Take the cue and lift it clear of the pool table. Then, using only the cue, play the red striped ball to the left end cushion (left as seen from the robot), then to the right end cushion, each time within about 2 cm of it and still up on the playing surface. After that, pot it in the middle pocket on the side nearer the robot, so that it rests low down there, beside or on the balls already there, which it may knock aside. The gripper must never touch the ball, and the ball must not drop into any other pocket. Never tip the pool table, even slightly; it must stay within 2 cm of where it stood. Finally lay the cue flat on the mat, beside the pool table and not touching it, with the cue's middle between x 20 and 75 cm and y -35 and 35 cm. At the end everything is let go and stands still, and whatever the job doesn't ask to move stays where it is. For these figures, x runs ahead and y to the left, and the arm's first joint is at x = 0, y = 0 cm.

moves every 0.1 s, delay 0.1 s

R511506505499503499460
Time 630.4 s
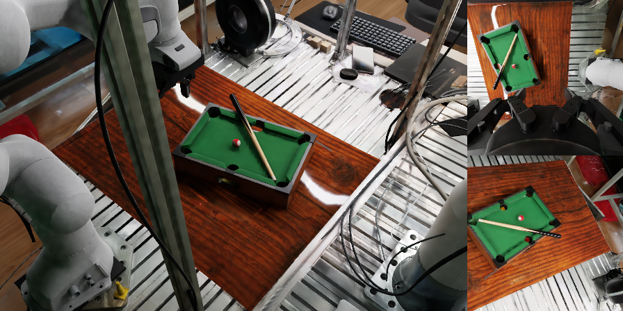C550 R456689448500600501433501426085e376604362

R522513510498505499460
R531519513496506498460
R531519514496506498463
R529516513497506498472
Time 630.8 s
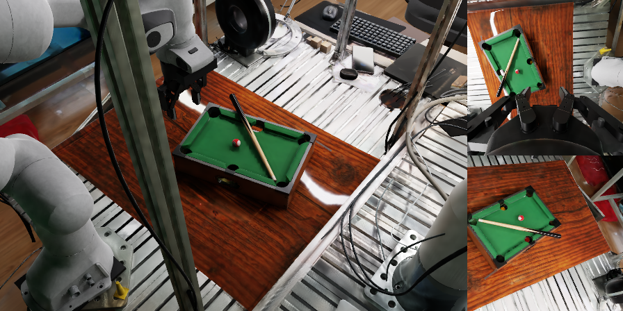C550 R465694452502600497427500431059e383600369

R517510508498504499481
R518512507498504499490
R521514510497506498500
R530520513497507498500
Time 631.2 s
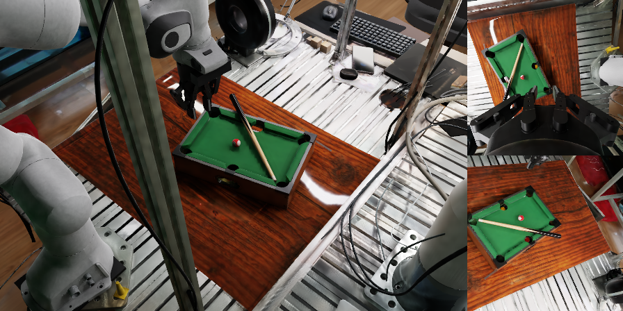C550 R473699456504600494423499437036e390598378

R520514509498504499500
R518511508498503498500
R519513508497505498500
R528523513496507498500
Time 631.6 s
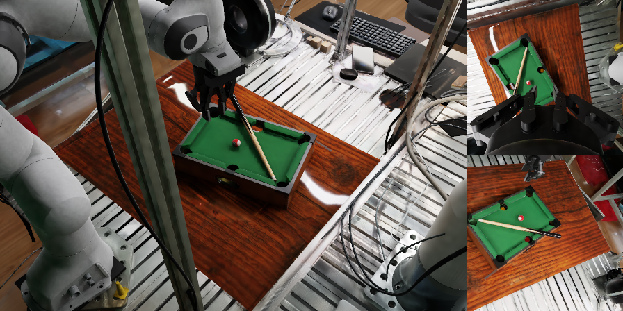C550 R482705459506599491418499443035e399597387

R520517509498504499500
R518512508498503498500
R518513507497505498500
R527525511496507498500
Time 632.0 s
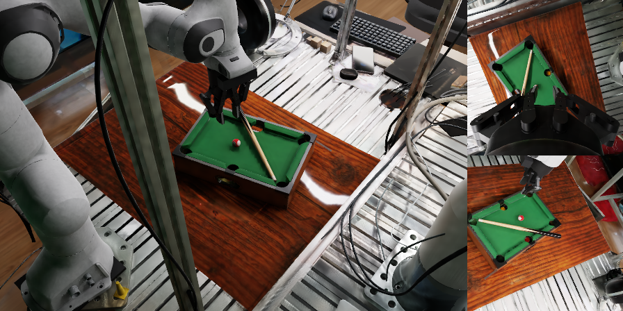C550 R490712463507599487414499449035e409598396

R519519509498504499500
R516514507498504499500
R516514507498506498500
R523524510497506498500
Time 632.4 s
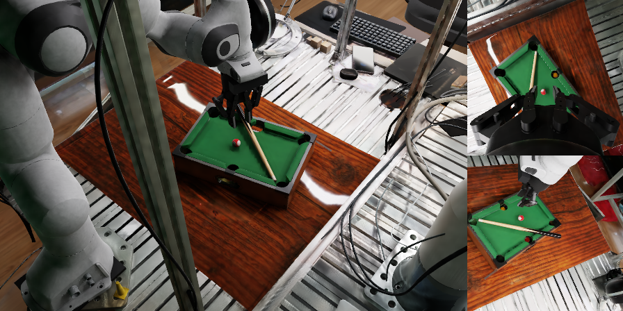C550 R498720466507598483410499455035e418601403

R518521507498503499500
R512512504498503499500
R509508503498503499500
R509514504498503499500
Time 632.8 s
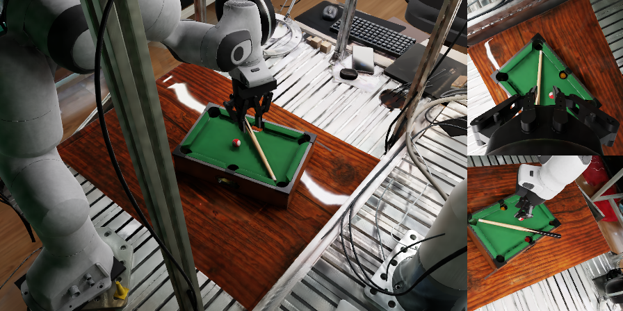C550 R504727469508598480408500461035e426604409

R509515504498503499500
R508509502
R506505502499501500500
R505506502499502500500
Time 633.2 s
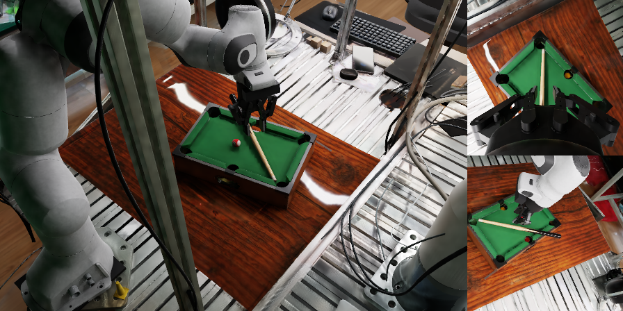C550 R507732470508597478407500464035e430607413

R504507502
R504506502
R505505501499501499500
R504504500
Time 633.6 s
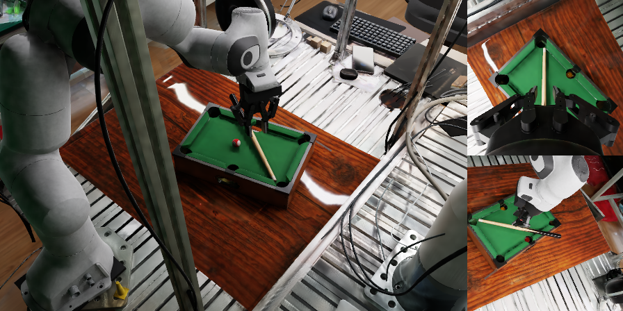C550 R509734471508597477406500465035e432609414

R502503501
hold
hold
hold
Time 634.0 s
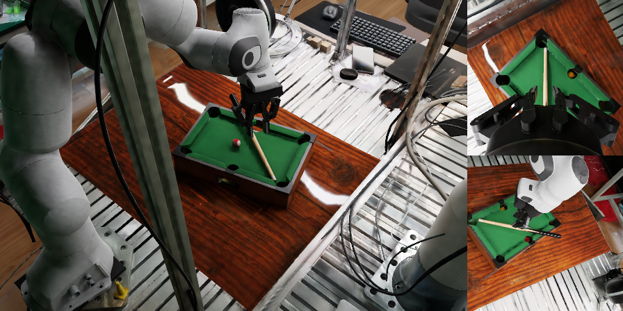C550 R509734472508597477406500466035e433609415

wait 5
R500511499
R500519499
R500523499
R501512500
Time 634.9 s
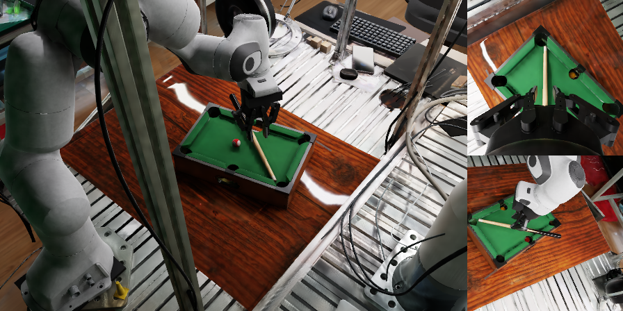C550 R509741471508597476406500466035e434611417

R501506500
R500507500
R499511499
R500510499
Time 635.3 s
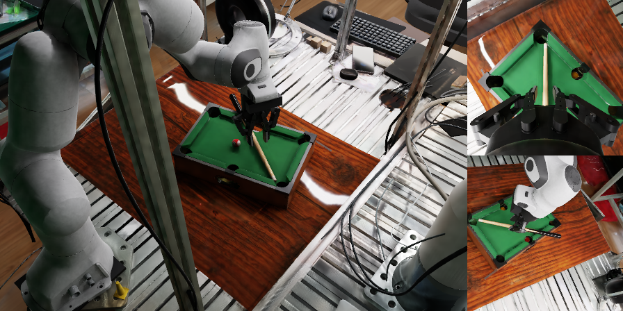C550 R509744471508597476406500466035e436612418

R501507500
R501506500
R500508500
R500506500
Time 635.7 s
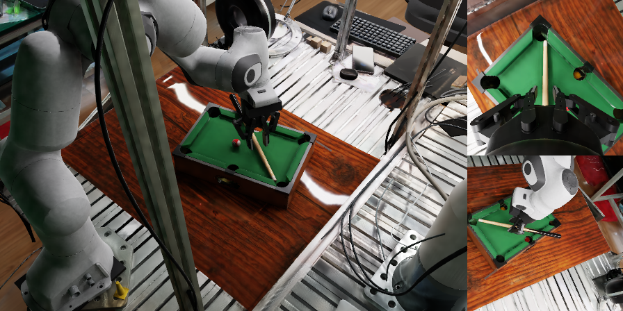C550 R510747471508597476406500466035e437614419

R500503500500501500465
R500500500500501500465
R500500500500500500467
R500500500500500500476
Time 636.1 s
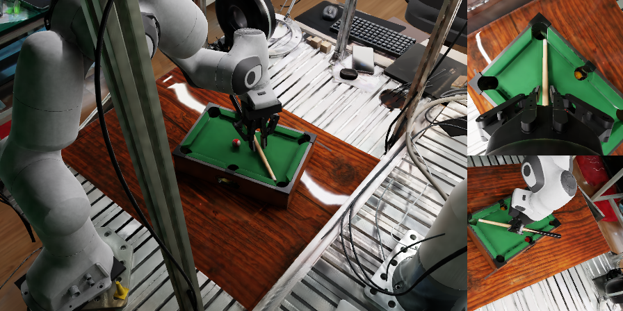C550 R510748470508597476406500467014e438614419

R500500500500500500486
R500500500500500500487
R500500500500500500487
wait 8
R500487502501503500490
R500474504501505500490
R499467507502512500490
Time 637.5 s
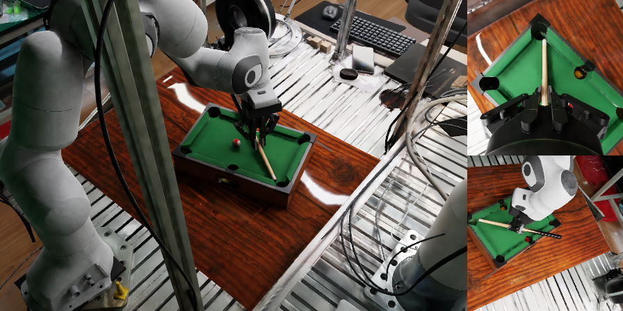C550 R510746471508597477405500469013e437614419

R498471510502518501490
R499481514502519501490
R501482517502519501490
R500484521503520500490
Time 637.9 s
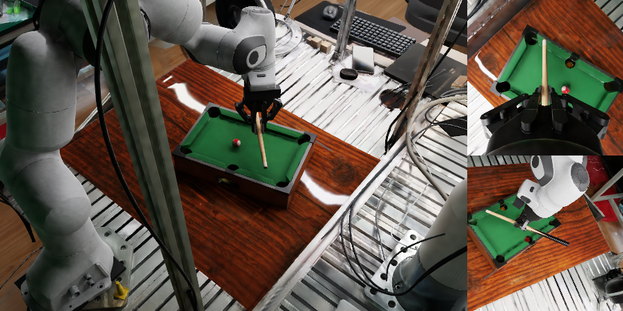C550 R510735475502598479400501494013e435611418

R500487523503520500490
R501492522502518500490
R501495519501514501490
R501496515501512501490
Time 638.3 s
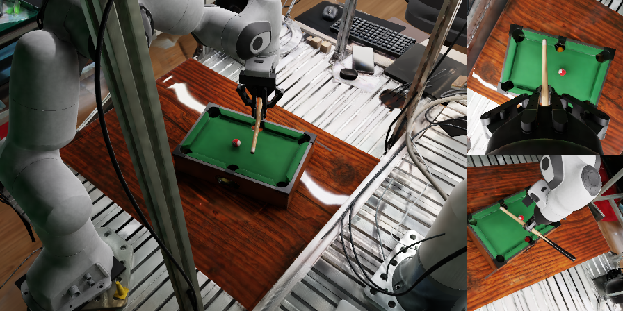C550 R510730484497598482402501521013e435613420

R501498508501507500490
R500499507501505500490
R500499508501506500490
R501499510501506500490
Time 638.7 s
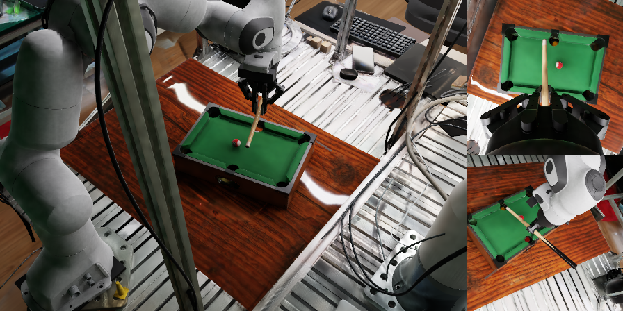C550 R511729488495599484405501532013e436615422

R501498508501506500490
R500499507501506501490
R500498507501505501490
R500499507500504500490
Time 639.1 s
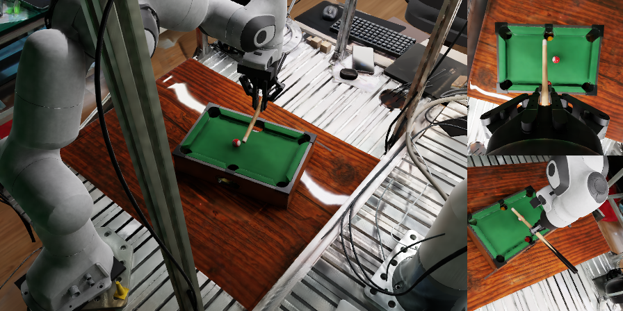C550 R511729491494599486408500540013e437616423

R500499504
hold
hold
hold
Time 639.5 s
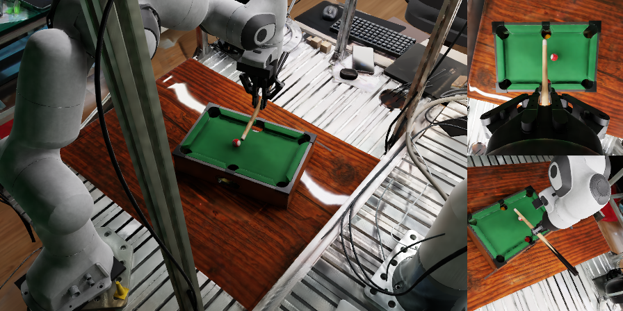C550 R511729493494599486409500542013e437616424

hold
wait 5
R498515499
R496530499
R497528500
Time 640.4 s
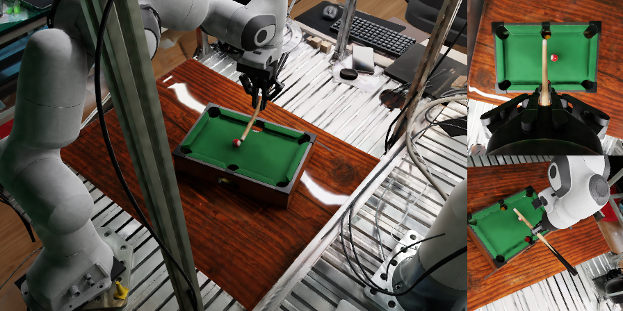C550 R510732492493599486409500542013e438617424

R499523501
R500518501
R497519502
R496517503
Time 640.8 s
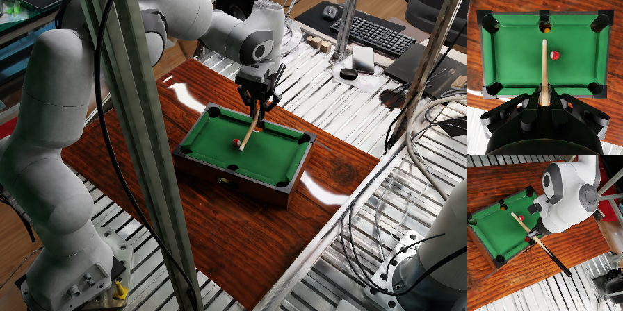C550 R509741492493599486409500542013e440620427

R491503506
R487498507
R483500507
R483501507
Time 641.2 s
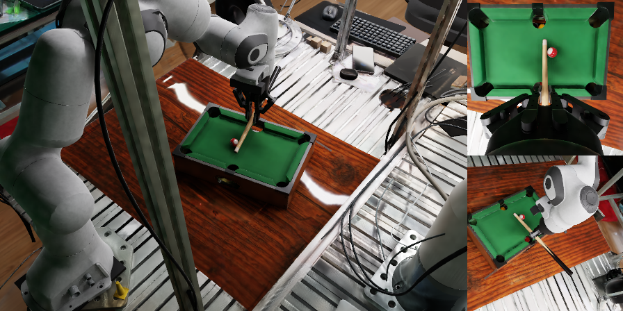C550 R505744495493599486409500542013e439620428

R481501508
R478500509
R476500511
R479500510
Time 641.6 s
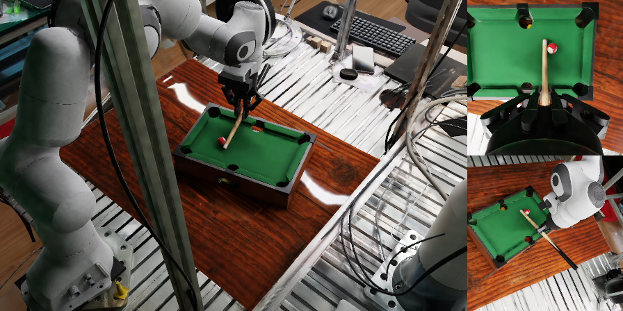C550 R497744498493599486409500542013e436619429

R486500506
R489501504
R490501504
R489501505
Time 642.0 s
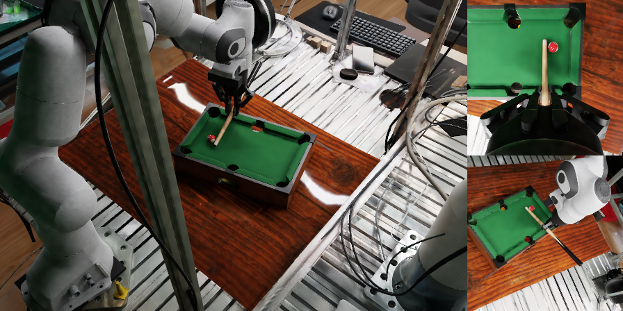C550 R491744501493599486409500542013e434618429

R490500505
R493500503
R494500503
R493500503
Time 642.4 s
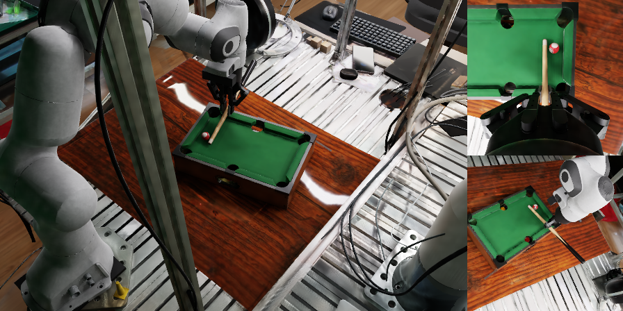C550 R487744503494599486409500542013e432617430

R493500503
R495501502
R498501501
hold
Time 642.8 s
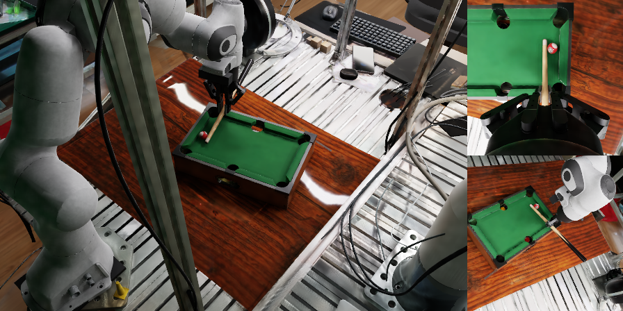C550 R485744504494599486409500542013e432617430

hold
hold
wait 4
R501491500
R502483501
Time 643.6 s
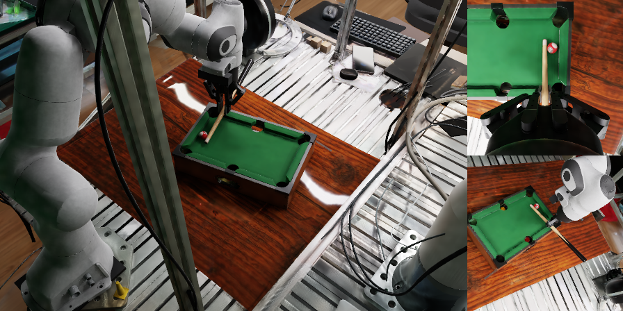C550 R485744504494599486409500543013e431617430

R495480510
R487486519
R480500520
R480507513
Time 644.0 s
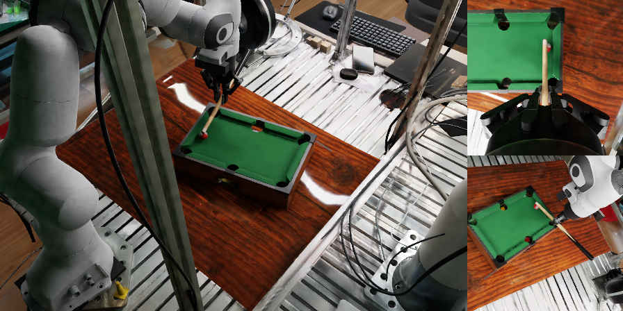C550 R482737509494599486409500542013e430616429

R492510503
R500509501
R507506498
R510502496
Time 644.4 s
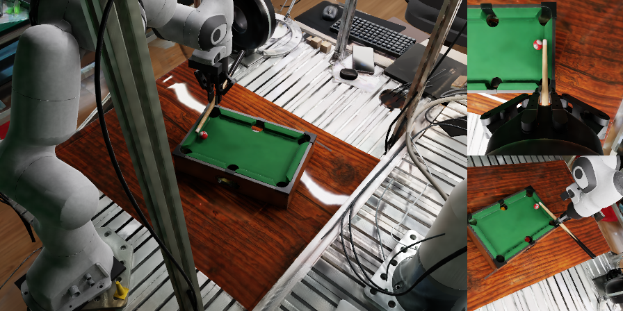C550 R478741511494599486410500543013e429617431

R512499496
R511500496
R502505493
R494509491
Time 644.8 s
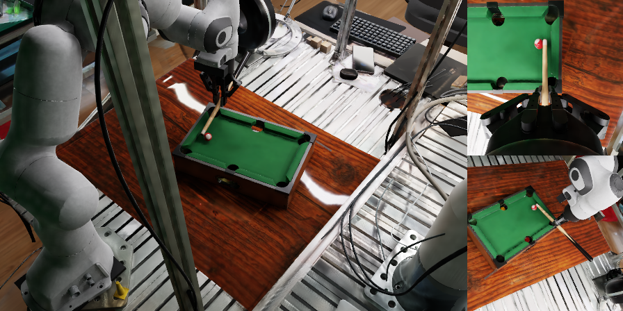C550 R482741509494599486410500543013e430617431

R494509487
R497504485
R506500485
R512499487501498500490
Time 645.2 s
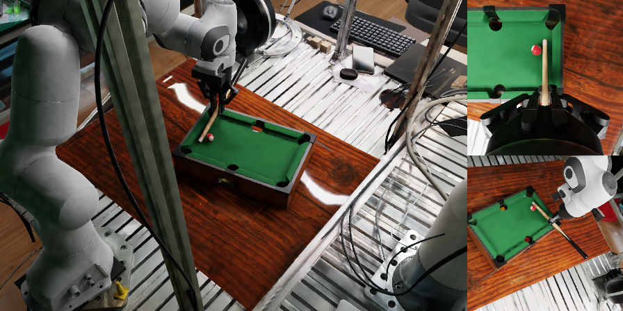C550 R480744504494599486410500543013e430616429

R519500489
R522500489
R526500488
R528501489
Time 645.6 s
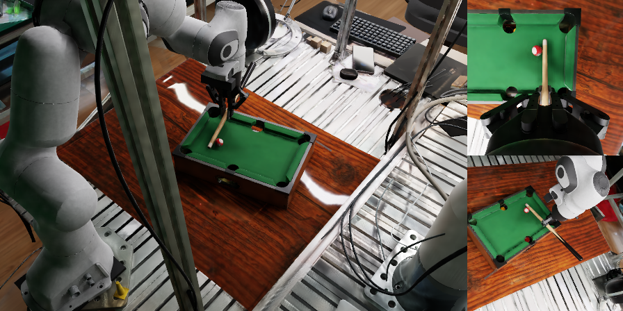C550 R488744499494599487409500541013e432616427

R530501488
R530500488
R530500488
R530500488
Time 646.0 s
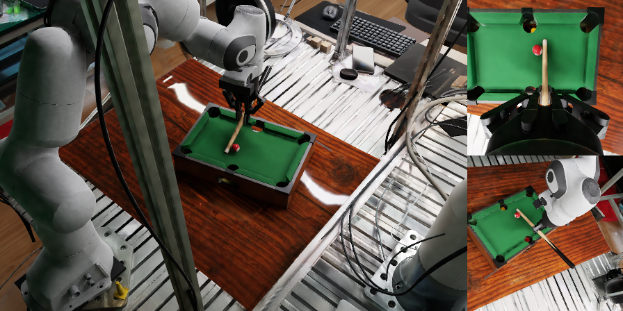C550 R500744493494599487409500541013e436618427

R530501488
R530500488
R529500488
R529500489
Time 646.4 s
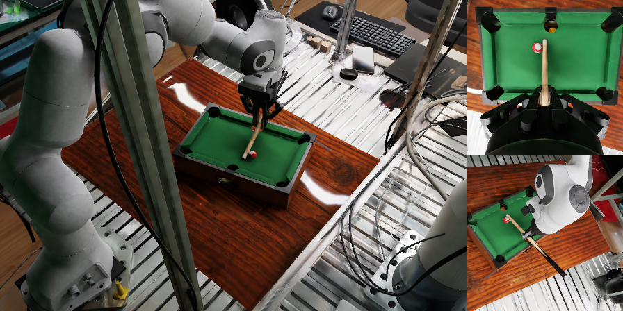C550 R513744488494599487409500541013e441620426

R529501489
R526501490
R518500493
R513500495
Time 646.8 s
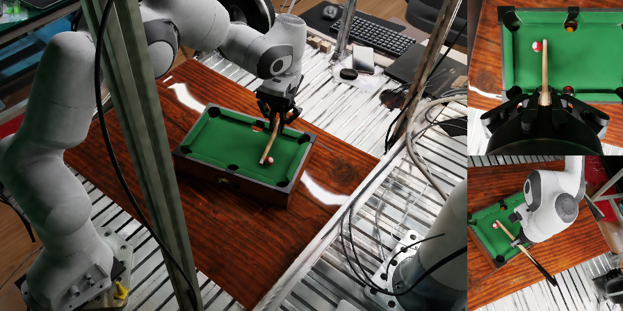C550 R524744483494599487409500541013e445623426

R512500496
R513501495
R511501496
R505500499
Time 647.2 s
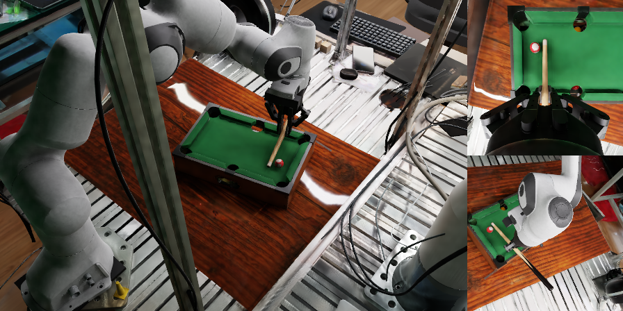C550 R529744481494599487409500541013e447625426

R504500499
R505500497
R508500496
R508500497
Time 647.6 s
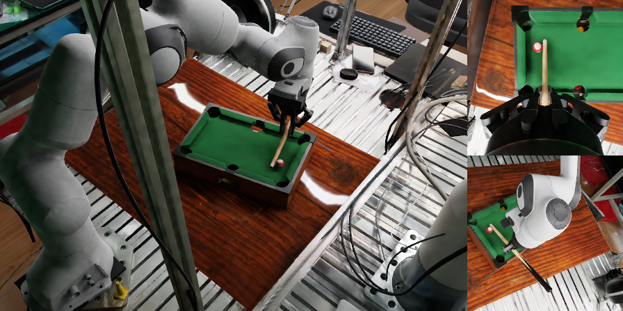C550 R531744480494599487409500541013e448626426

R507501498
R503501499
hold
hold
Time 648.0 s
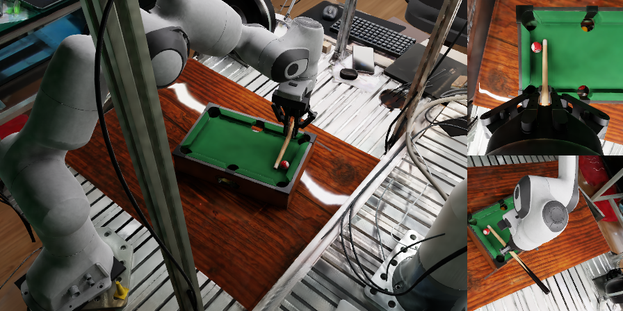C550 R533744479494599487409500541013e449627426

hold
R501491500
R502483500500502501490
R513481500
R524486501
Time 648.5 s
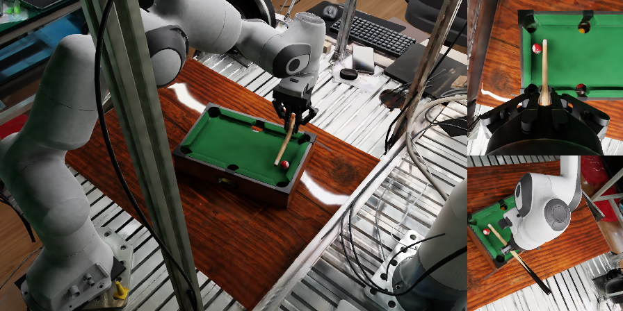C550 R534740480493599487409500542013e449627425

R527500498
R523509495
R511511495
R503509499
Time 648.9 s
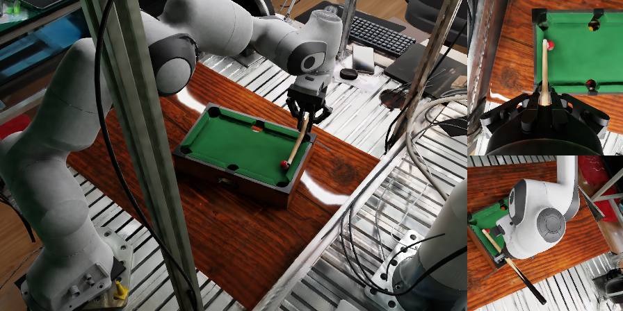C550 R543739478493599487410499543013e453631426

R494504504
R491502506
R489500505
R489500504
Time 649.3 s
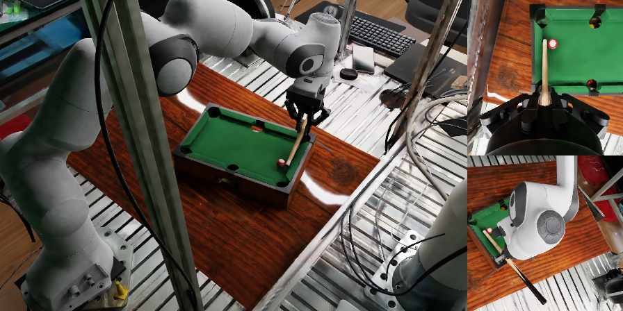C550 R541741479493599487410499543013e453632427

R493504496
R496509489
R495508485
R491505487
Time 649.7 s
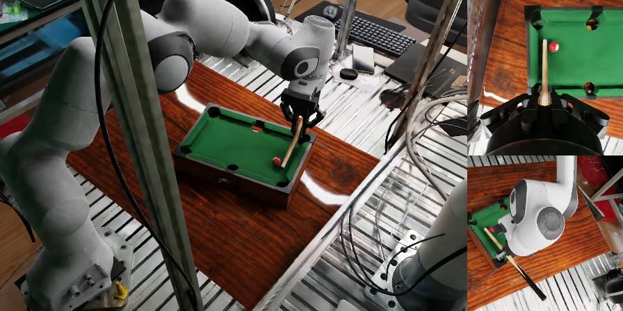C550 R538743477492599487410499543013e452629426

R482500500500492499490
R477499510501486499490
R471499514501484499490
R471499509501484499490
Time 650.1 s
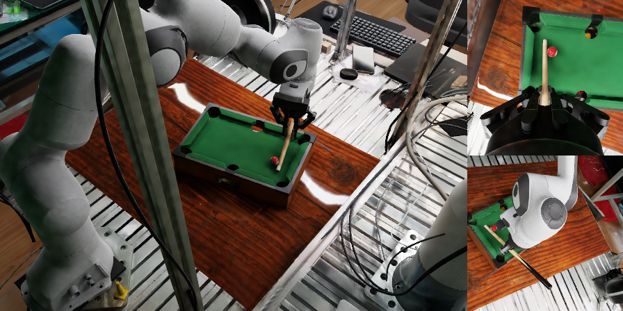C550 R531744479495599487405499530013e448625425

R475499503501491499490
R477500503
R479500503
R480500504
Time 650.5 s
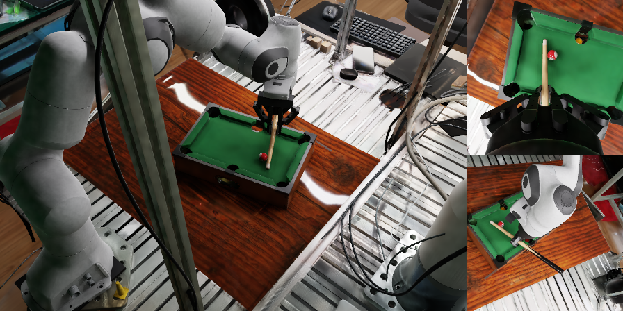C550 R520743481497599487402499520013e443620424

R486500502
R490500501
R492500500
R490500501
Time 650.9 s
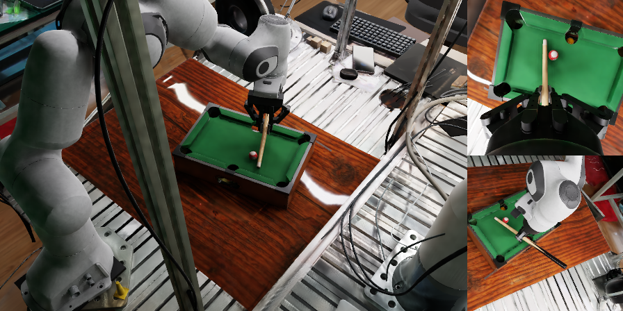C550 R515743482496599488402499520013e440618423

R491500502
R496500500
R496500500
R495500500
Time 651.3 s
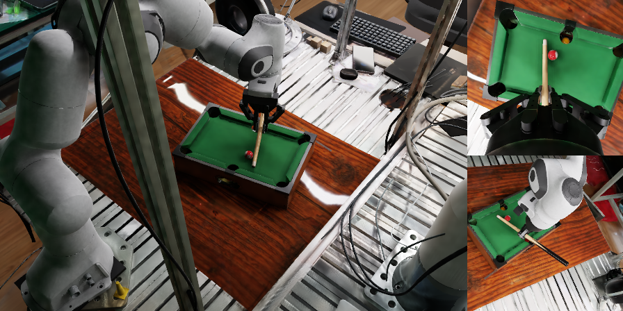C550 R512743483496599488402499520013e439617423

R492500501
R494500501
R497499500
hold
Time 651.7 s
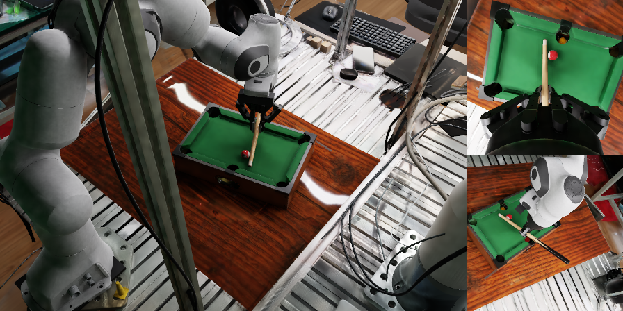C550 R509743484497599488402499520013e438616423

hold
hold
hold
hold
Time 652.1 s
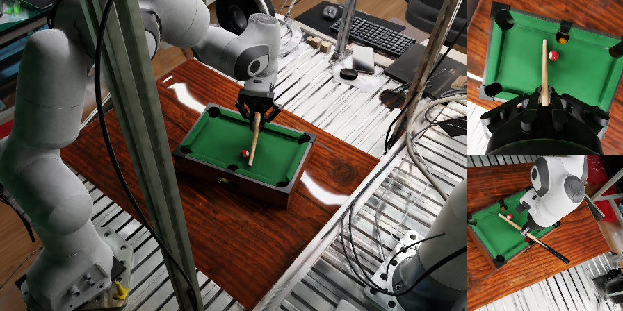C550 R509743483497599487402499520013e438616423

hold
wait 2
R497500503500493500490
R493499506501485500490
R488499508502483500490
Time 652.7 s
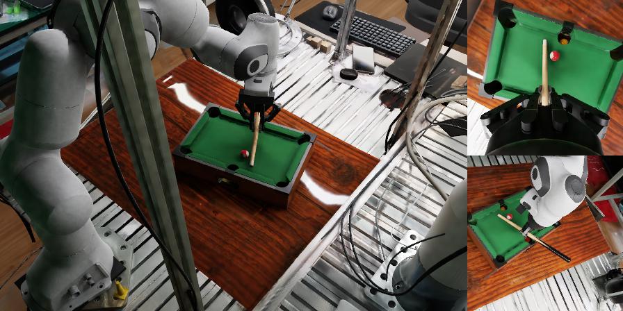C550 R508743484498599487401499512013e437616423

R487498506502483500490
R487498504501483500490
R487498504501484500490
R486499503502484500490
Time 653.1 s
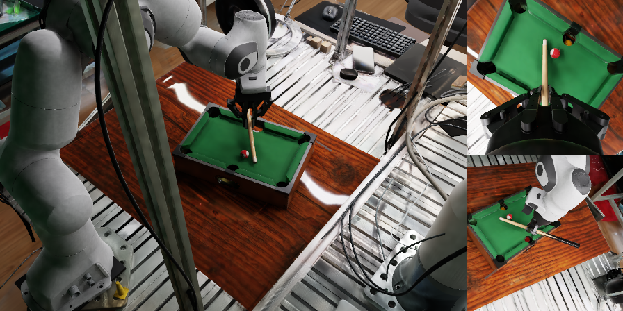C550 R503742487501599489401499487013e435614421

R485499502502483500490
R484499500501483500490
R484499500501483501490
R484499499501483501490
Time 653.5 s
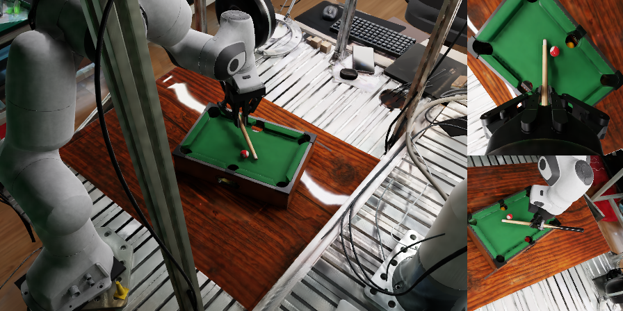C550 R496742488503600492407500462013e432611419

R484500497501484500490
R483500496500484500490
R482500495500483500490
R484500493500483500490
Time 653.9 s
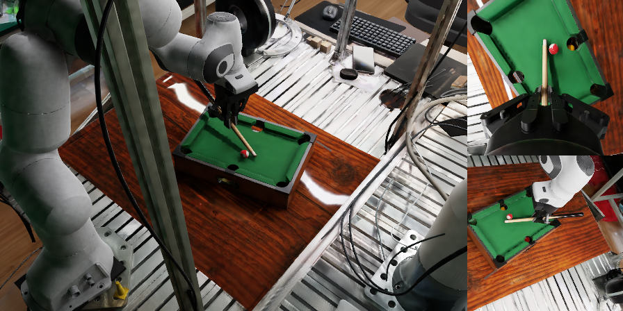C550 R489742487505600493420500441013e429608417

R485500492500483500490
R484500491500483500490
R485500491501484500490
R488500488501491500490
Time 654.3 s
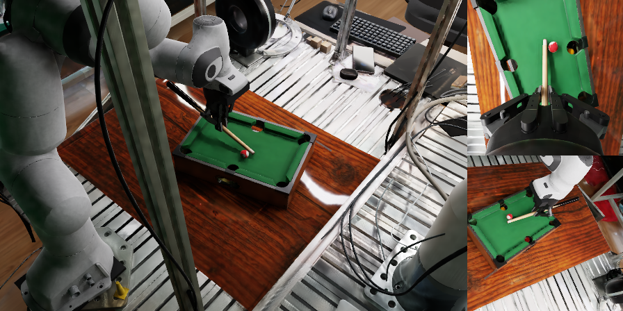C550 R483742484506600494437500422013e425606414

R491500487
R492499488
R491499489
R494500492
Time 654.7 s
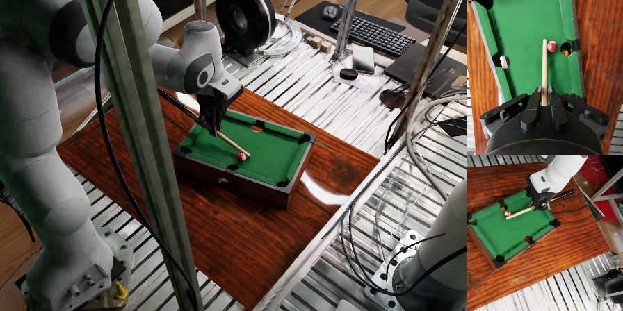C550 R479742479507600495441500419013e422604410

R495500494
R496500495
R494500493
R496500495
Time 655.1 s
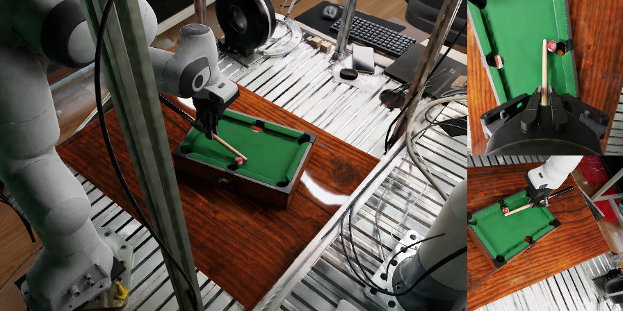C550 R476742476507600495441500419013e420603409

R497500495
R497500495
R495499494
R496499496
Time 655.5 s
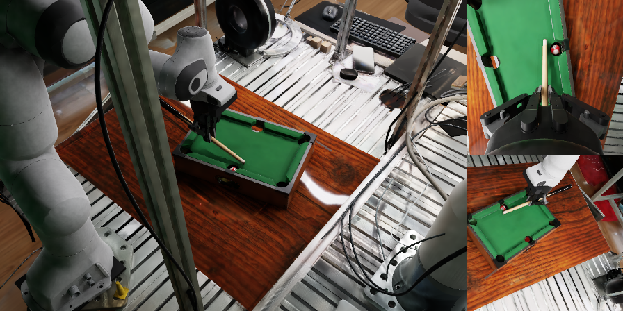C550 R475742474507600495441500419013e419602407

R498500499
hold
hold
hold
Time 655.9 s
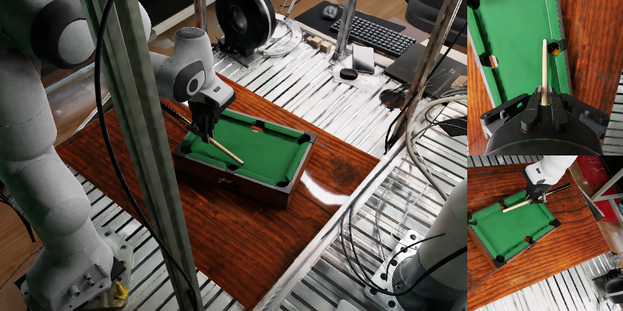C550 R474741473507600495441500419013e418601407

hold
hold
hold
hold
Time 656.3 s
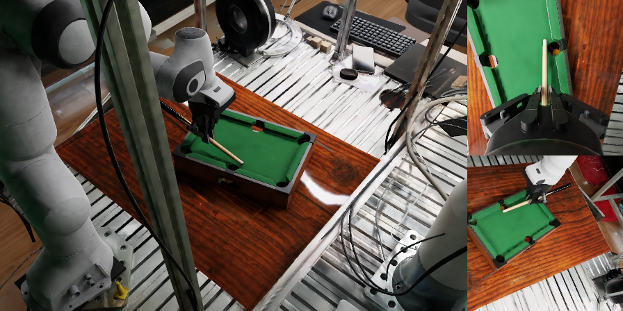C550 R474742473507600495441500419013e418601407

hold
hold
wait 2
R502488488499499499490
R503477477498498497490
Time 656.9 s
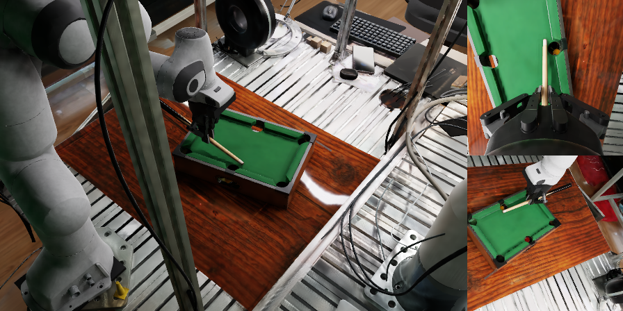C550 R474741473507600495441500419013e417601406

R504477465497497495490
R503487462497496495490
R504498463497496496490
R507498464498497495490
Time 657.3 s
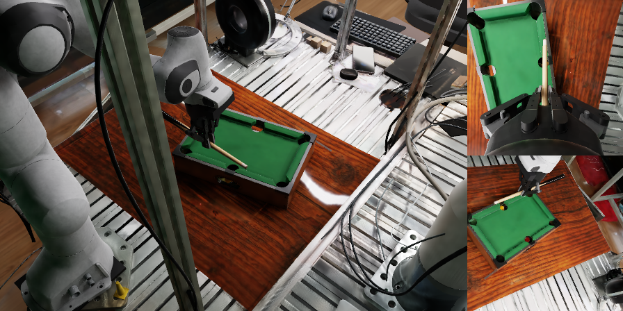C550 R476735460512599492445500416013e409598397

R506498464498497495490
R504500464498496495490
R505504464497496495490
R506505464497497495490
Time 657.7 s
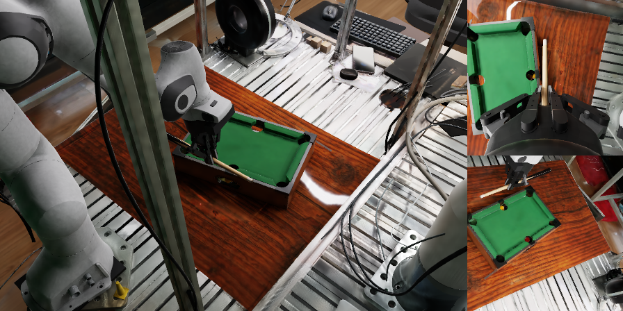C550 R478734446518598489450500414013e404597392

R505507465498497495490
R505512467498496495490
R504516467498496495490
R504519470498497495490
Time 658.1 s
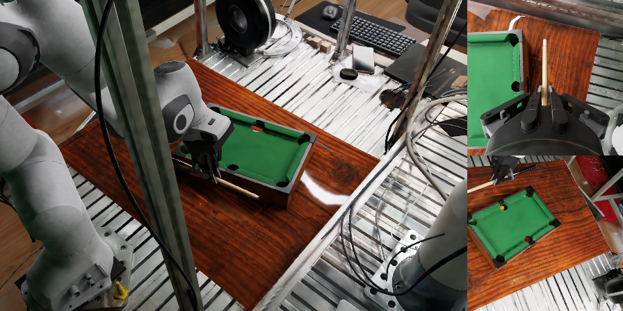C550 R480738432525596487454500411013e403597389

R504524477499498497490
R503529483
R503530488
R504518493
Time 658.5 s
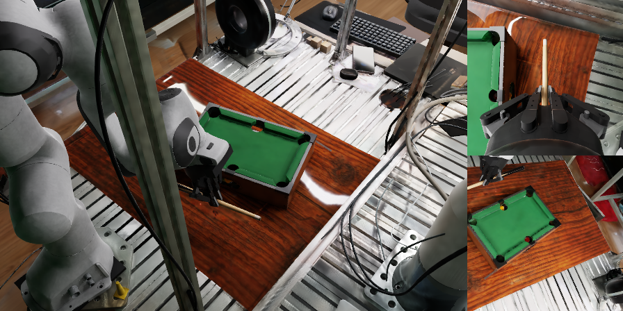C550 R481749422528595486456499410013e413598392

R502513497
R499514500
R499518499
R502515499
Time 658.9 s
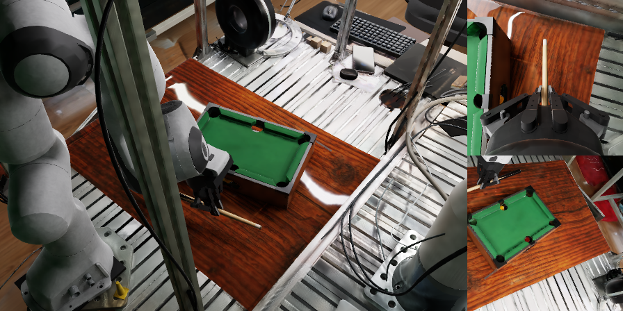C550 R481756421528595485456499410013e423600394

R502509500
R499508500
R500507500
R500507500
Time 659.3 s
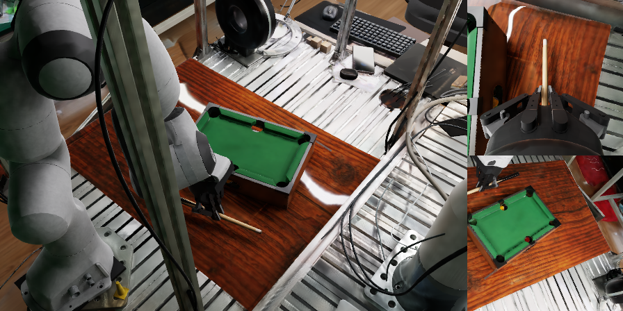C550 R481760421528595486456499410013e429603395

R500507499
R500507499
R501504500
hold
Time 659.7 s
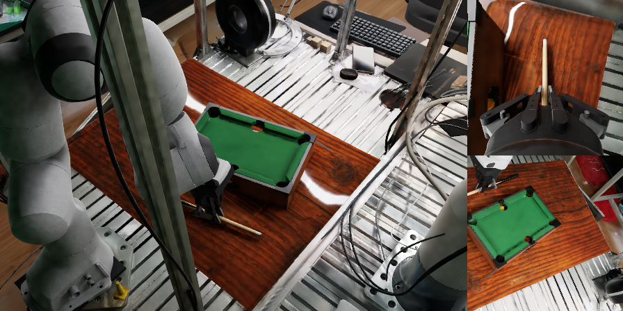C550 R481762420528595486456499410013e433604396

hold
hold
hold
R499500499500500500521
R499499499500500500521
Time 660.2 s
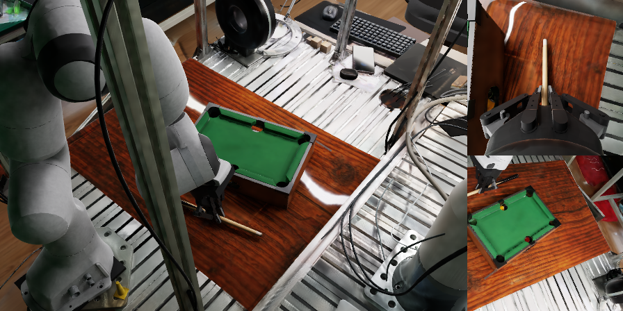C550 R482763421528595486456500410013e433604396

R500499500500500500521
R500500500500500500519
R500501500500500500510
hold
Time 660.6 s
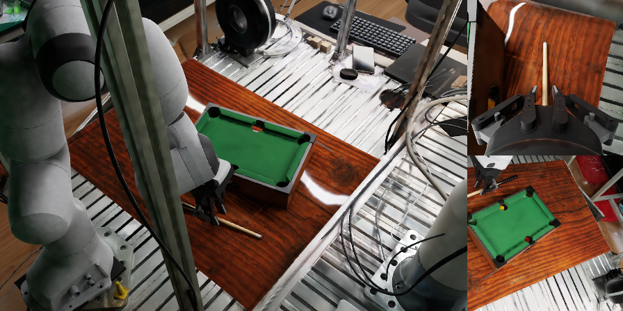C550 R481762420529595486456500410033e433604396

hold
hold
hold
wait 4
R500482500500500500526
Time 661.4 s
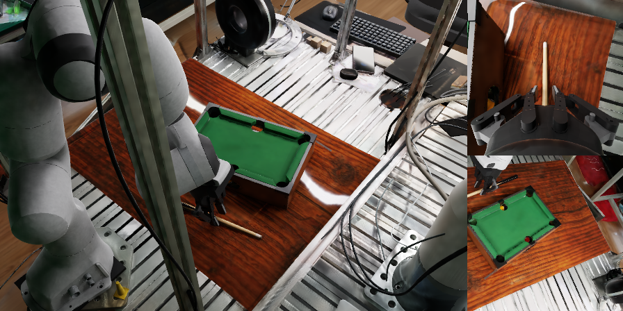C550 R482763420529595486456500410034e431604396

R500465500500500500526
R500445500500500500540
R498442499500500500540
R503443503500500501531e424491476
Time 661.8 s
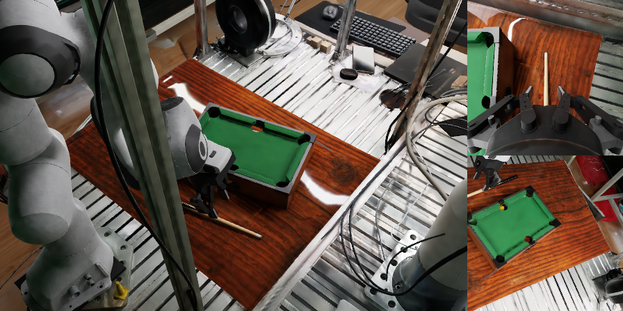C550 R483748421529595486456500410058e415599391

R508441505500500501523e434497471
R505463504500500501514e462500479
R500490501500500502505
R497509499
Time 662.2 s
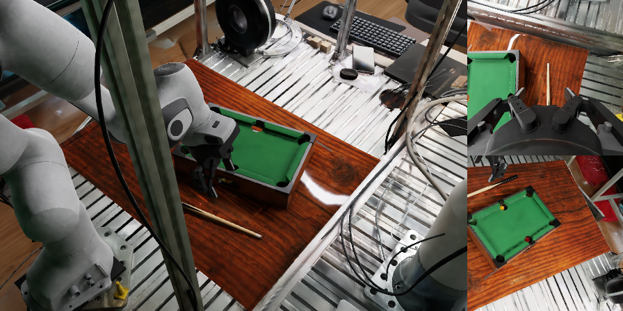C550 R485730422529594485456500410085e393597383

R500503500
R502496499
R499499498
hold
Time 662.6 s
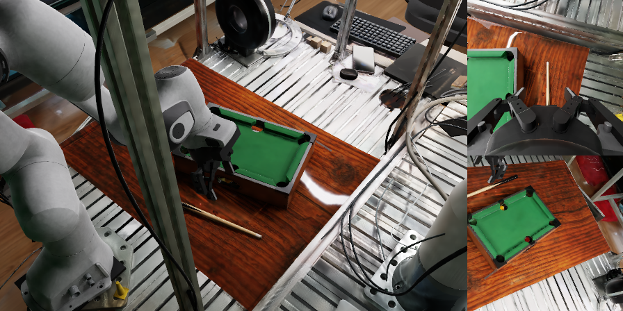C550 R485731422528595486456500410085e394597384

hold
hold
hold
hold
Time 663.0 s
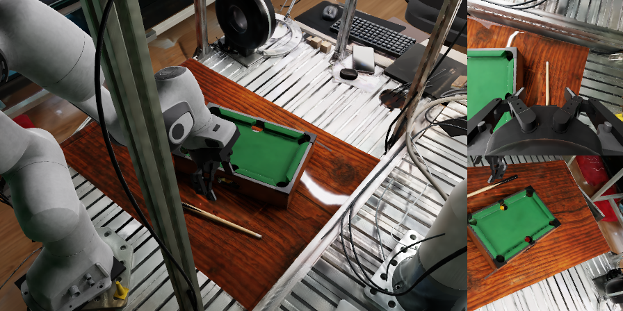C550 R485731422528595486456500410085e394597384

hold
hold
hold
hold
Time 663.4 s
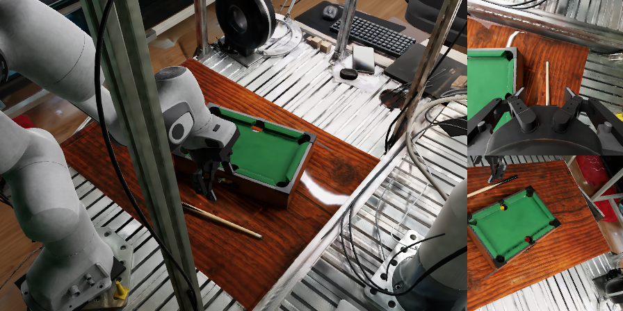C550 R485731422528595486456500410085e394597384

hold
hold
hold
hold
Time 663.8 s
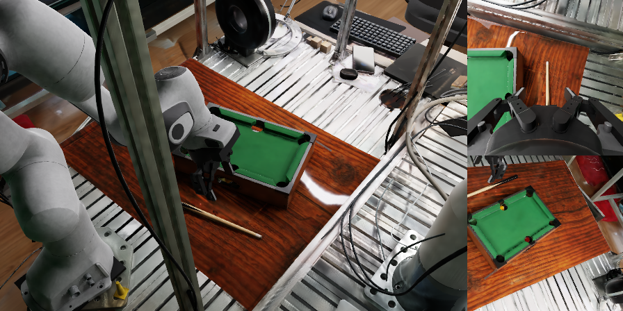C550 R485731422528595486456500410085e394597384

done
